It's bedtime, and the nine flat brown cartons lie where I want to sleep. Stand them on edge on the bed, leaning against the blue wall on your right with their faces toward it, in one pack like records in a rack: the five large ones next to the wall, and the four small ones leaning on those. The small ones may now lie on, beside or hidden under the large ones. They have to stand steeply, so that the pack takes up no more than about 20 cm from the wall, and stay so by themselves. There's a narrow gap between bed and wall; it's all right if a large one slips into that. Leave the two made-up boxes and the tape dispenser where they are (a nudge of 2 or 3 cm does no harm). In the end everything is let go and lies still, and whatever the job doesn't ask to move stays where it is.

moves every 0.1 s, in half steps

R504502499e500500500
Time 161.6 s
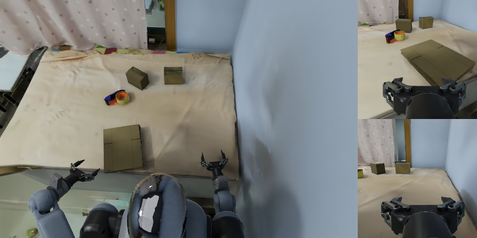C561 R549788364489526596599499511103e555766203 L387788348540556573588500452103e405765216

R514506497500504494500e499498496
R530514493499508485500e497494492
R541522489499510479500e496492489
R551526483499512475500e494490485
R562528477500514470500e491486482
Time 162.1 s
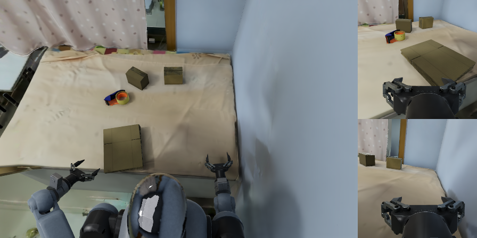C561 R558791362502526597598481503103e554764200 L387788348540556573588500452103e405765216

R569526473500514464500e491484480
R571520467500514460500e492482477
R567514463501514457500e491480476
R561508458502512452500e489478476
R552502455503508450500e488476474
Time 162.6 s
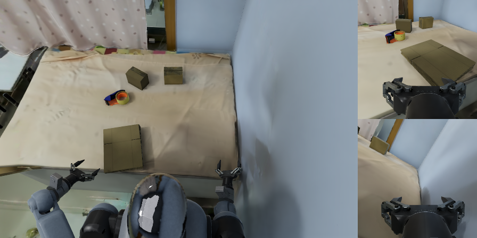C561 R575793353523518596582443491103e552759195 L387788348540556573588500452103e405765216

R540496453505504449500e488474474
R523492453505500449500e488472473
R506492453503496450500e488470473
R488490451504490452500e488470473
R471492451504486454500e486468473
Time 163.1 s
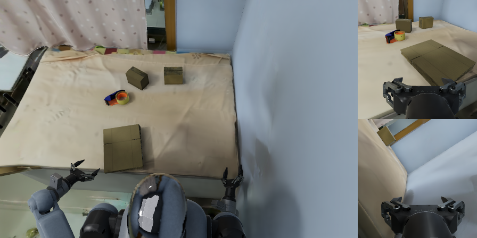C561 R576788342523500597547413489103e549752188 L387788348540556573588500452103e405765216

R456500450505482456500e487470475
R443506449504478460500e487470477
R433514446501476463500e489468476
R426520442499472468500e490468478
R420526440499470473500e489468481
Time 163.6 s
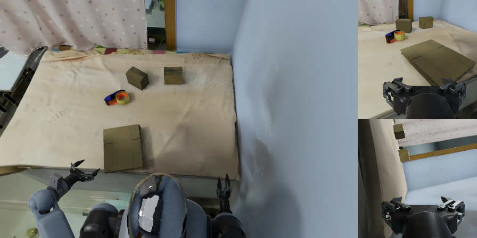C561 R558789329497492600516402493103e546744182 L387788348540556573588500452103e405765216

R422530437498470477500e489470483
R422532437496472482500e490472484
R427534435494474485500e490472484
R432532437495474487500e491476488
R442530440495476491500e494480489
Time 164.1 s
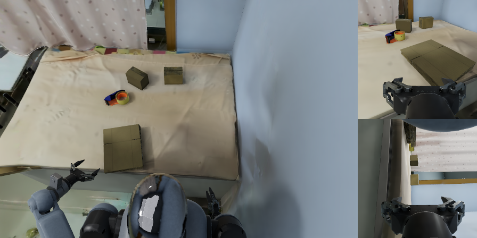C561 R539797313471497596502400497103e544738179 L387788348540556573588500452103e405765216

R451526448495480493500e495482491
R461522457494484496500e495486493
R473516467495490498500e496490495
R486510480497494499500e497494497
R495506491e498498501
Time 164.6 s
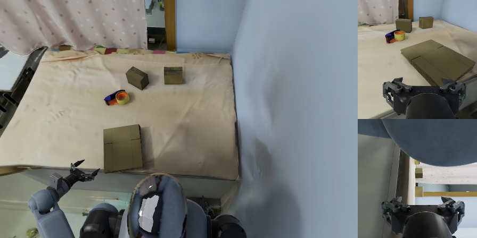C561 R531801304460501592499400501103e543735177 L387788348540556573588500452103e404765216

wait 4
Le496498501
L497500503499504503500e484492502
L495502508498510507500e463484505
L492502514499514509500e448476509
L488506515498516511500e436468513
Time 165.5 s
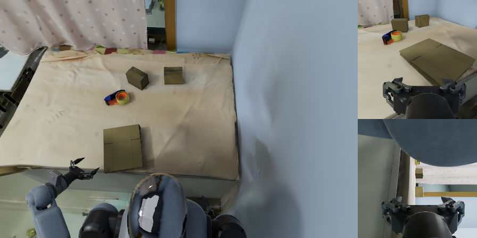C561 R531801304460501592499400501103e543735177 L386788350542558570584504446103e396761218

L487508517495520515500e423458517
L487508522494524517500e413448525
L486508524494526517500e408436534
L484510525492528518500e406426541
L484514527490530521500e407416553
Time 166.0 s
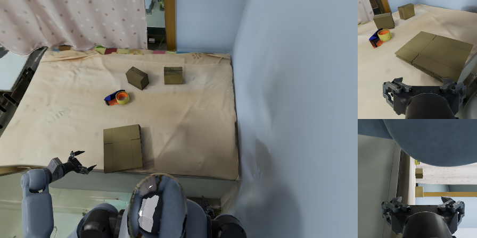C561 R531801304460501592499400501103e543735177 L384789357547569556567514427103e374745227

L485514529491532522500e409408565
L485516529489532523500e417400575
L485516533487534524500e424394590
L485516535487534524500e437392602
L486514537487534524500e451390610
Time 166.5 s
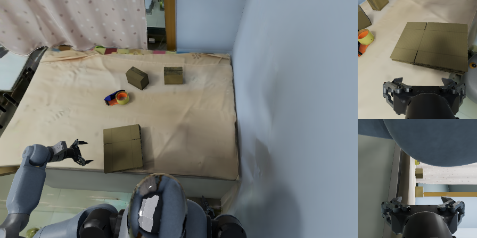C561 R531801304460501592499400501103e543735177 L382792366545583534537517409103e354719249

L488516538486534524500e466390617
L490514542488532526500e483394623
L492510543490532525500e498400622
L501510542487532524500e515408627
L503508548489532523500e527412626
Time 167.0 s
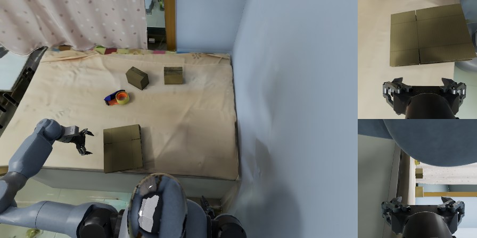C561 R531801304460501592499400501103e543735177 L383794377533594512503512401103e353693281

L503504550491530522500e540422620
L509504548492528520500e550434612
L513504548494528519500e555444603
L517504547494526517500e560454593
L520502544495522515500e560464582
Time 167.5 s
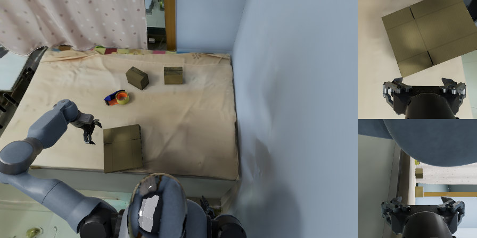C561 R531801304460501592499400501103e543735177 L389795389519598500475504403103e366677308

L518502538497520514500e557470569
L519502534498518511500e550478554
L519502527499514509500e541484542
L513500519500508506500e530488529
L506500511500504504500e519494517
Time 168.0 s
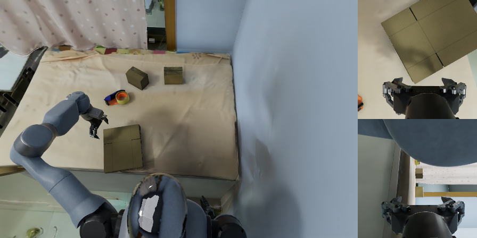C561 R531801304460501592499400501103e543735177 L394795396510599496463500407103e376672320

L501500504e507498508
L499500503
hold
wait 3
L500520500
L501538497
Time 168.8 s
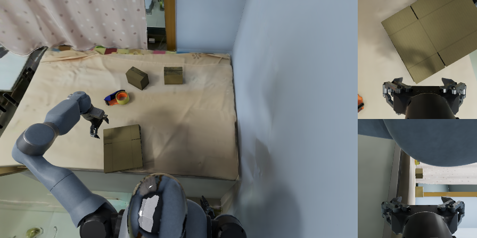C561 R531801304460501592499400501103e543735177 L394797396510599496463500407103e378673322

L500558496
L499566498
L501570497
L502568499
L500550500
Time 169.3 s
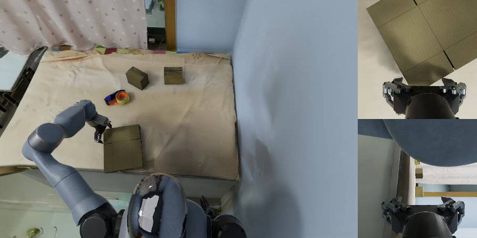C561 R531801304460501592499400501103e543735177 L394814395510599496463500407103e380681327

L498534501
L500520504
L501514502
L501506502
L503504501
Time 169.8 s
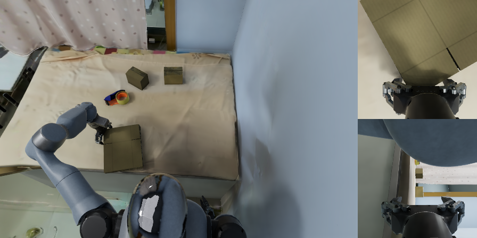C561 R531801304460501592499400501103e543735177 L394818396510599496463500407104e381683328

hold
hold
L501504497
L501504497
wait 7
L501498497
L503494497
L513496489
L522496484
L528498471
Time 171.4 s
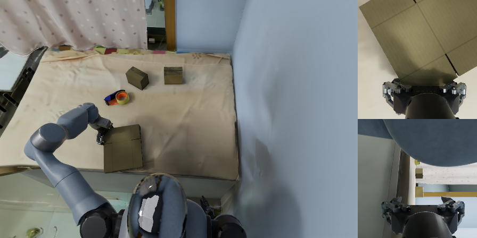C561 R531801304460501592499400501103e543735177 L397817394509599496463500407104e380682327

L527498464499498498500
L530500459
L534502460499498498500
L539500462
L542500463497498499500
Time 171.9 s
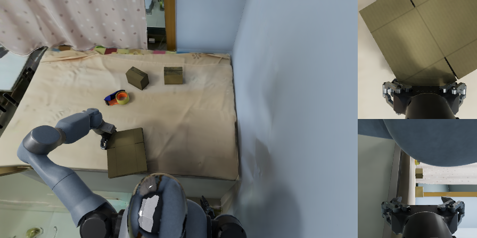C561 R531801304460501592499400501103e543735177 L404817386510599497465501406104e377678324

L551500460
L561500458499498498500
L570500457499498498500
L572500459
L574500462499498498500
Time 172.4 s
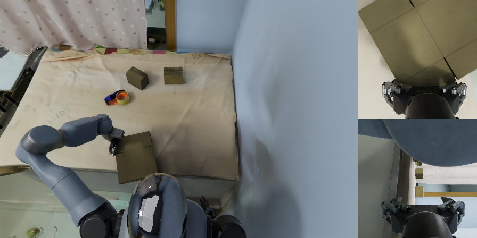C561 R531801304460501592499400501103e543735177 L418817378509600497469500405105e378676324

L574500464
L574498469497498499500
L574498469
L573498471499500498500
L573500471
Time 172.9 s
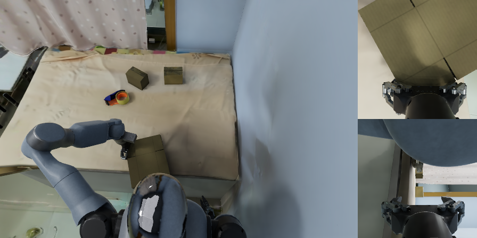C561 R531801304460501592499400501103e543735177 L434817372510600497471500404104e382676327

L574500471499498498500
L573500473
L573500473499498498500
L571498474
L572498476
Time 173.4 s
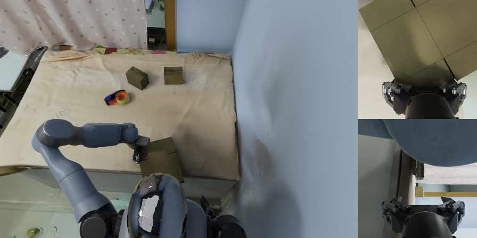C561 R531801304460501592499400501103e543735177 L452817366510599498474501403105e389677333

L572500476497500499500e549494529
L573500478499498498500e556490531
L569498479
L567498480500498500500
L573498478
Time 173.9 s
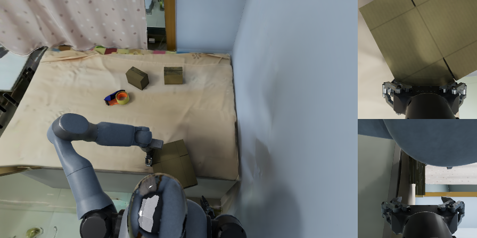C561 R531801304460501592499400501103e543735177 L469817362510599498477500403104e401677340

L572498480e572484527
L572498482500498500500e582474525
L560498491
L555498493
L543498495e552482509
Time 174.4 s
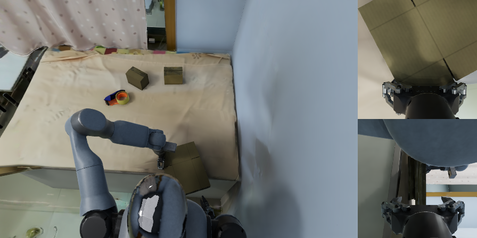C561 R531801304460501592499400501103e543735177 L485817358510599498478500402105e415674344

L532498495499498498500e553474504
L508468505
L496438512
L490402519e496410459
L486384520e497394446
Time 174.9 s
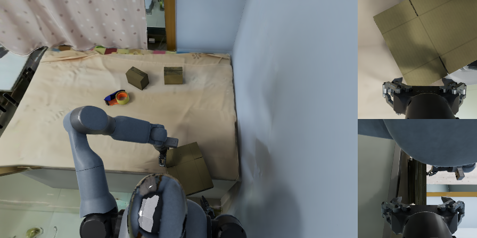C561 R531801304460501592499400501103e543735177 L486803359511599497479499402104e419662341

L479400559
L475426588
L473448608
L479456610
L483470583
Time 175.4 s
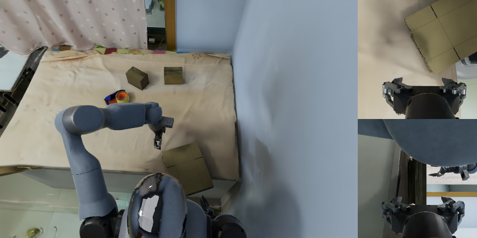C561 R531801304460501592499400501103e543735177 L480788379510599497479499402104e419652335

L489480562
L494490530
L498496511
hold
hold
R486502537500496500500e490530514
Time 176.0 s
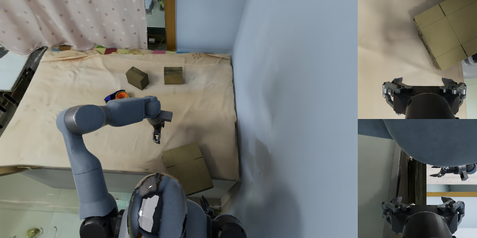C561 R530802305459502591499400501103e542736178 L479786384511599498479500402104e420653336

R461502604500488500500e476582545
R456490623504488499500e476594556
R479482571506494500500e488552532
R494494517
hold
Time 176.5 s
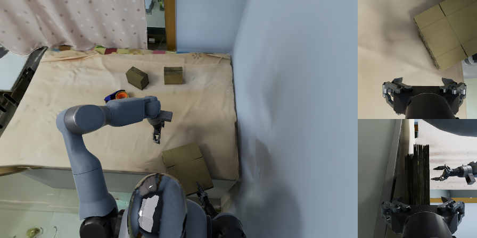C561 R524801322454501589499400500103e539749185 L479786384511599498479500402104e420653336

hold
hold
R500500500500500500460
R500500500500500500460
R500500500500500500460
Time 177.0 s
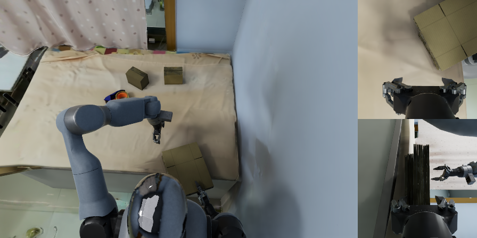C561 R524801322454501589499400500069e539749185 L479786384511599498479500402104e420653336

R500500500500500500460
R500500500500500500460
R500500500500500500460
R500500500500500500465
R500500500500500500465
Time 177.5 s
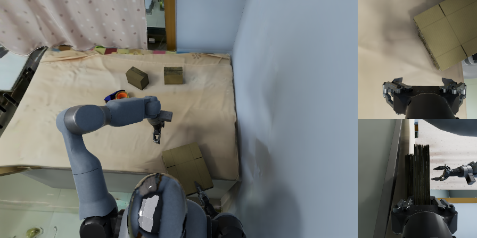C561 R524801322454501589499400500037e539748185 L479786384511599498479500402104e420653336

R500500500500500500465
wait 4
R501484502
R501470502
R511442519500504504490e531478485
R520424537498508511490e538480486
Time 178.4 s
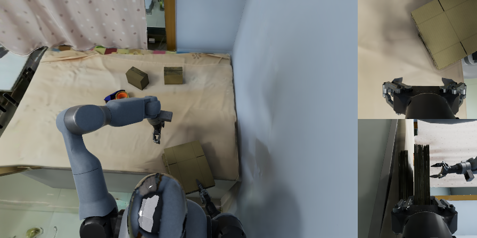C561 R527795324456502590501400503037e541747184 L479786384511599498479500402104e420653336

R530430566497514520490
R546448590493522528490
R558456605494526530490e501552538
R558454605495526532490e524552542
R550464584492518543490
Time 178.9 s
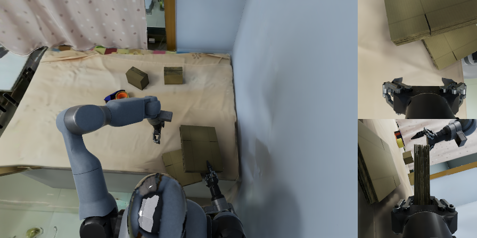C561 R540785347475501597530405509037e542756190 L479786384511599498479500402104e420653336

R552466566495514555490
R552478543496510559490e548524525
R548486527495508562490e573510514
R539496520493504562490
R539492520495504562490
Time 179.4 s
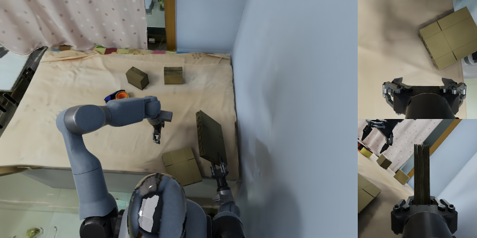C561 R553781356485496599578438509037e551761196 L479786384511599498479500402104e420653336

R546492521497506561490e565502515
R548492521499506560490e579496513
R548502514503506561490
R553510510506510562490
R564522506511514560490e520512520
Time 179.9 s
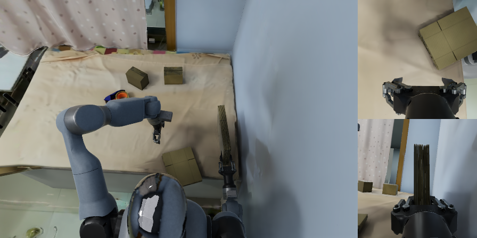C561 R568781360499488599600492500037e560763200 L479786384511599498479500402104e420653336

R571524502515516558490e522514524
R549542501509510537490
R526548501504504518490
R513536501503502508490
R506522500
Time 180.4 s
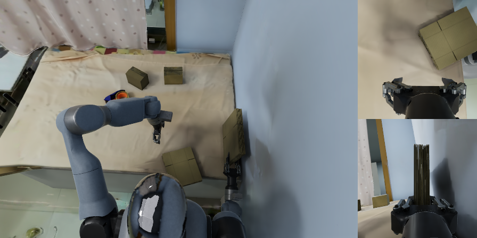C561 R578790360509482598598516493037e562766205 L479786384511599498479500402104e420653336

R500506500e510500503
Re511496500
hold
hold
hold
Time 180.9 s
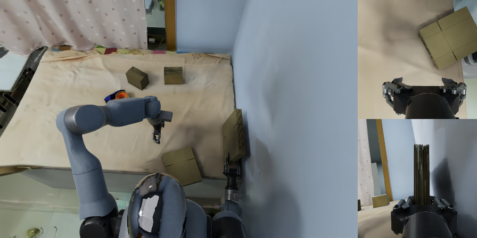C561 R578791360509482598598516494037e563766205 L479786384511599498479500402104e420653336

R498498501500500500536
R498500501500500500536
R498500501500500500531
R500502500498500501513
hold
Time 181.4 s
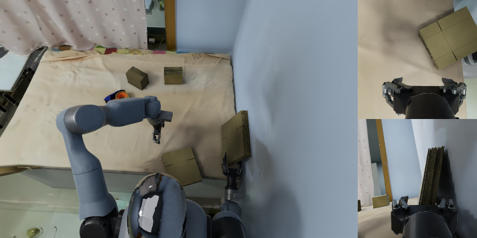C561 R578790360509482598598517494071e563766205 L479786384511599498479500402104e420653336

hold
hold
hold
R498502484
R496502467497500499500
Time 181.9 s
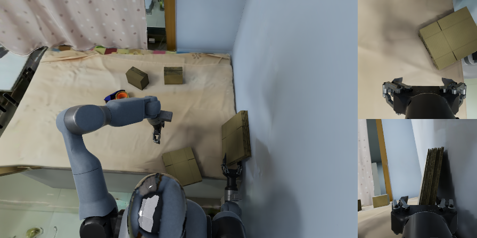C561 R577791358509483598598517494071e563765203 L479786384511599498479500402104e420653336

R497504450496500500500
R495500440494500500500
R489500434494498500500
R487498435496496500500
R474498429496492500500
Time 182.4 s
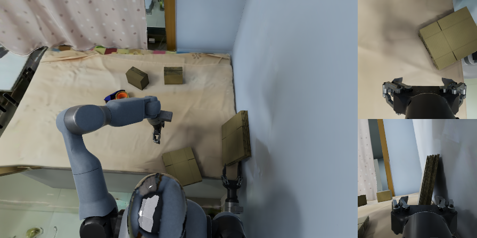C561 R575791342507487599599516495071e562754192 L479786384511599498479500402104e420653336

R463496422494488500500
R460498425494488502500
R463496433496488501500e484448461
R472498453497492499500e477464472
R486498467497496499500
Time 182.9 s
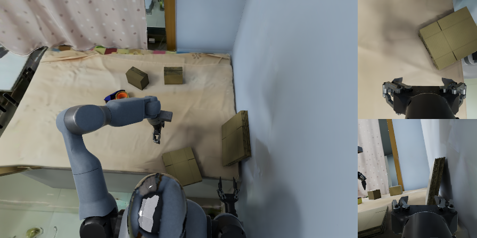C561 R566791326499491600599516503071e560741182 L479786384511599498479500402104e420653336

R490496484
R496498495
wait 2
Re500502500
R496502501501498497500e500502500
R492508503498498494500e501504502
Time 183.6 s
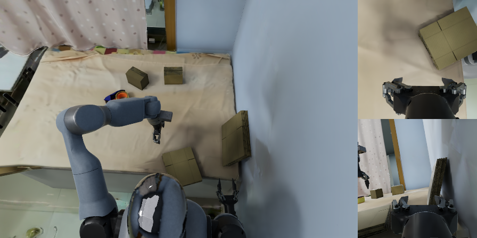C561 R565791325497492600599515504071e561739182 L479786384511599498479500402104e420653336

R490516502496498489500e499504503
R488518502495496487500e499504503
R486524503494496485500e499506503
R484528504493496481500e499506503
R482532502492496477500e497506503
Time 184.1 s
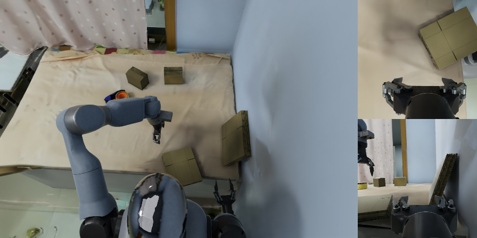C561 R561797326492498600600500508071e561740182 L479786384511599498479500402104e420653336

R484532502493496475500e497508503
R484532502494494472500e498508505
R484534502493494470500e498510505
R485534501495494468500e498510505
R484532502496494467500e498510505
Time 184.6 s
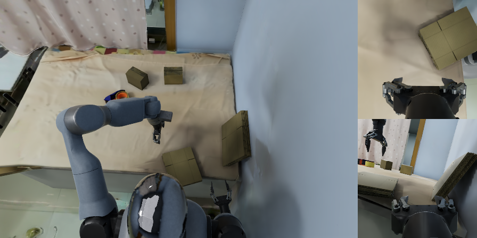C561 R557805326487506599595472514071e560742183 L479786384510599498479500402104e420653336

R485530501498494465500e498510507
R484526502500492464500e498510505
R486522503501492463500e498512507
R486518503503492463500e498512507
R482516502505492462500e498512505
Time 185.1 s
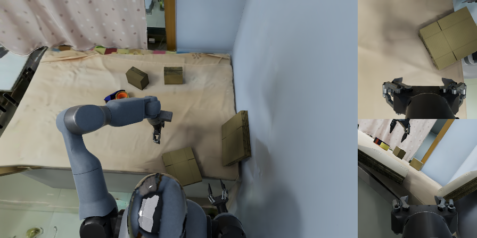C561 R552810326482511598578441521071e560744184 L479786384510599498479500402104e420653336

R480512503507492461500e496512508
R475508503510490462500e496512508
R473504501512488462500e498512507
R470502500512486464500e498510507
R468498499513486465500e498510507
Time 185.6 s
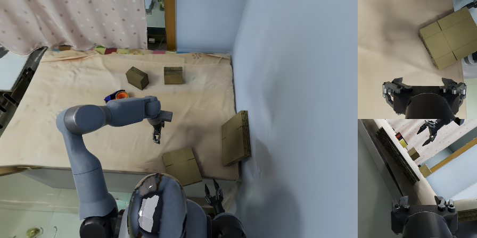C561 R545811326474509596549415521071e560747186 L479786384510599498479500402104e420653336

R466496500515486467500e498510505
R461496497516486469500e496510506
R459498494515484471500e498510505
R459496492514484474500e498508505
R461496491514484476500e498508505
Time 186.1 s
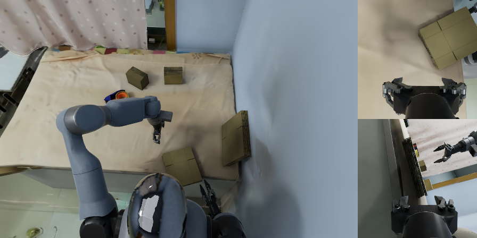C561 R534810324461504592521403513071e559749187 L479786384510599498479500402104e420653336

R458496490515484477500e498508505
R462500488514486480500e498508505
R464500488511486483500e498506505
R466500489510488486500e499506503
R471498489510490488500e500506504
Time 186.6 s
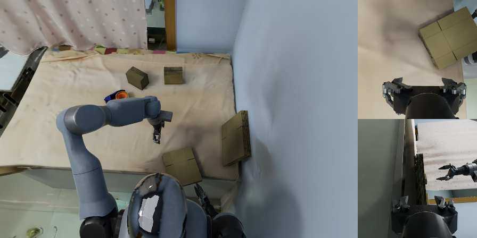C561 R524809321450502587503400504071e559750188 L479786384510599498479500402104e420653336

R477500489507492491500e499504503
R485502493504494494500e499504503
R490500497e499504503
R496500501e499504503
hold
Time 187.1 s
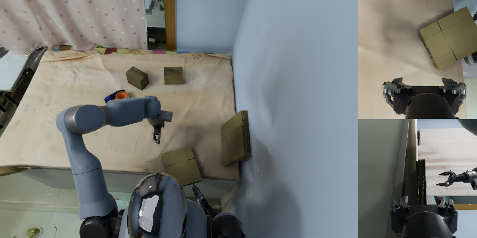C561 R522809320447501585499400501071e557751189 L479786384510599498479500402104e420653336

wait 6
R490500514e479514506
R473500544502498499500e430540519
R463498567e393556533
R474496563e409544531
R492496531e459518515
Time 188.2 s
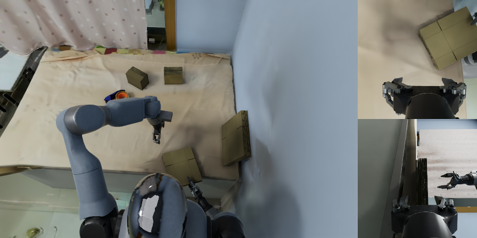C561 R514809330446500584499400500071e542759194 L479786384510599498479500402104e420653336

R503500508
R502502499
hold
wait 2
R502502499500500500460
R502500499500500500460
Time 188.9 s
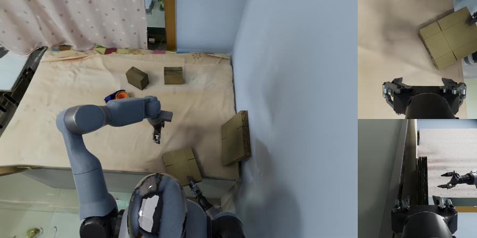C561 R515809331446500584499400500051e541760194 L479786384510599498479500402104e420653336

R500500500500500500460
R500500500500500500460
R500500500500500500470
R500500500500500500472
R500500500500500500472
R500500500500500500472
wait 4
R505488507500502500490
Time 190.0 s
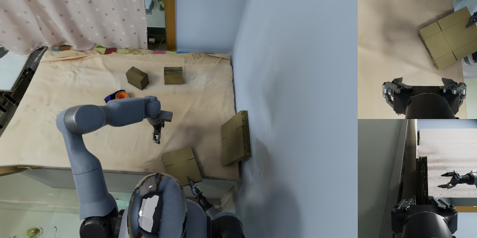C561 R515809331446501584499400500029e541760194 L479786384510599498479500402104e420653336

R509476514500504500490
R522452530500510500490e522490490
R528432541501512502490e531488491
R535424549498514511490
R549424557496520523490
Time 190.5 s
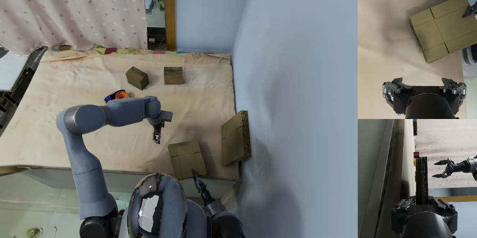C561 R522798340456502590505400504029e542758193 L479786384510599498479500402104e420653336

R565426566492524531490e495510510
R570428570492526535490e511514513
R559438557489522540490
R556444548490520548490
R544460527494516553490e523506504
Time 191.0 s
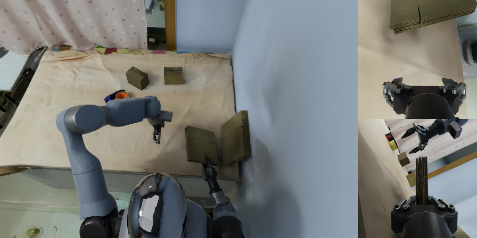C561 R539784354476499597545411510029e539761196 L479786384510599498479500402104e420653336

R529474509495510557490e549496495
R516494496494506560490
R518496498494508560490
R518496498494506560490e547490494
R520494497494506560490e567486492
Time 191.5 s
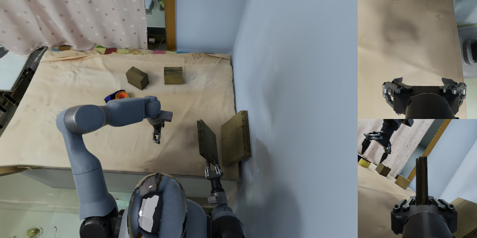C561 R546781354487493599586450508029e547760195 L479786384510599498479500402104e420653336

R524502495498506558490
R530504495502508559490
R544514497510510556490e550504514
R552518496518512555490e562512524
R558536496521512552490
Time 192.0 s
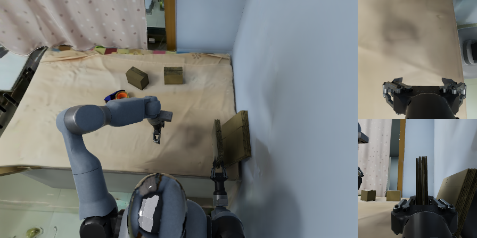C561 R557783352502480598600501498029e558760197 L479786384510599498479500402104e420653336

R564544494523514551490
R544548497514508531490
R520548501504502511490
R509532501
R507518502
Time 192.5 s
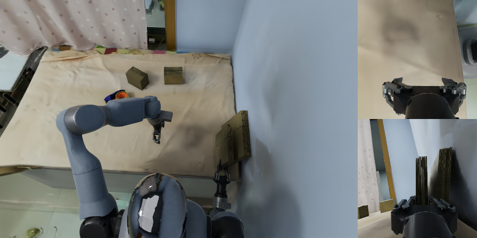C561 R565793351512474596598521494029e557766203 L479786384510599498479500402104e420653336

R507504502
R505498502
R503496501
R501496502
R501496502
R501496502
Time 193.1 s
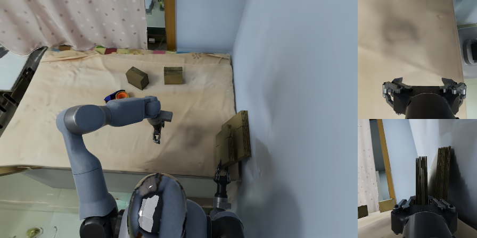C561 R565794351512474596597521494029e555766203 L479786384510599498479500402104e420653336

hold
hold
hold
hold
R500500500500500500527
R500500500500500500527
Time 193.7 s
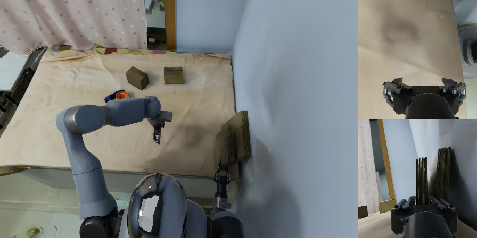C561 R566793351512473596598521494040e555766203 L479786384510599498479500402104e420653336

R500500500500500500523
R500502500500500500507
hold
hold
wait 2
R500504487497500499500
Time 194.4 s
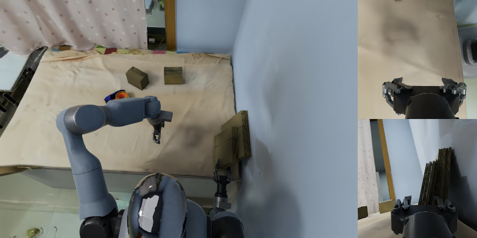C561 R566793351512473595598521494054e554766202 L479786384510599498479500402104e420653336

R497504474496500500500
R494506453492500501500
R492506443492500501500
R492502439489500500500
R494496438487500500500e510442447
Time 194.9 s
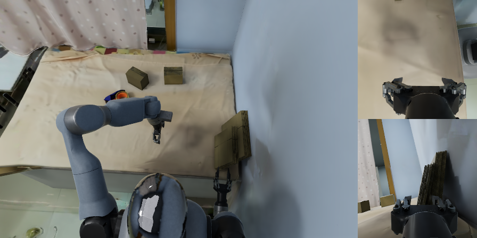C561 R565795339513481597597521492054e553758193 L479786384510599498479500402104e420653336

R496488442487500500500e520436450
R493484447489498500500
R494484462492498501500
R499488473494500500500
R500492487
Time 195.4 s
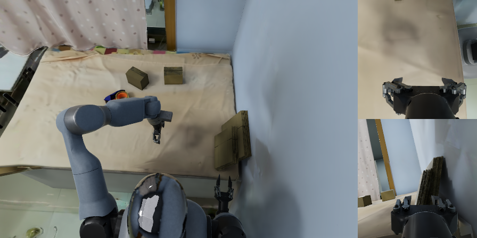C561 R564792329512488599597521490054e555746184 L479786384510599498479500402104e420653336

R499496496
hold
hold
hold
hold
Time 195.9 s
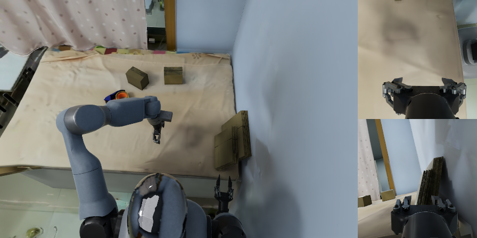C561 R564792329512489599597521490054e555745184 L479786384510599498479500402104e420653336

hold
hold
hold
hold
hold
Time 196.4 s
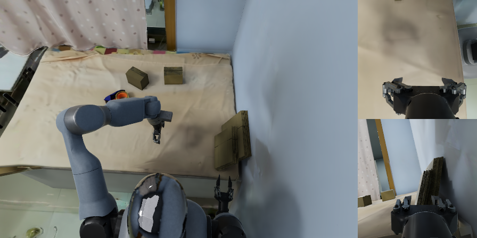C561 R564792329512489599597521490054e555745184 L479786384510599498479500402104e420653336

hold
hold
hold
hold
hold
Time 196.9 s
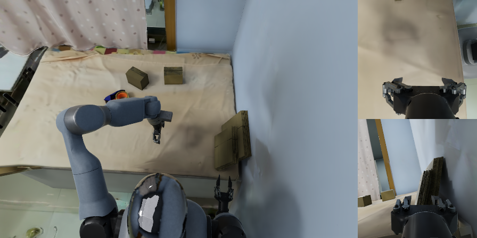C561 R564792329512489599597521490054e555745184 L479786384510599498479500402104e420653336

done
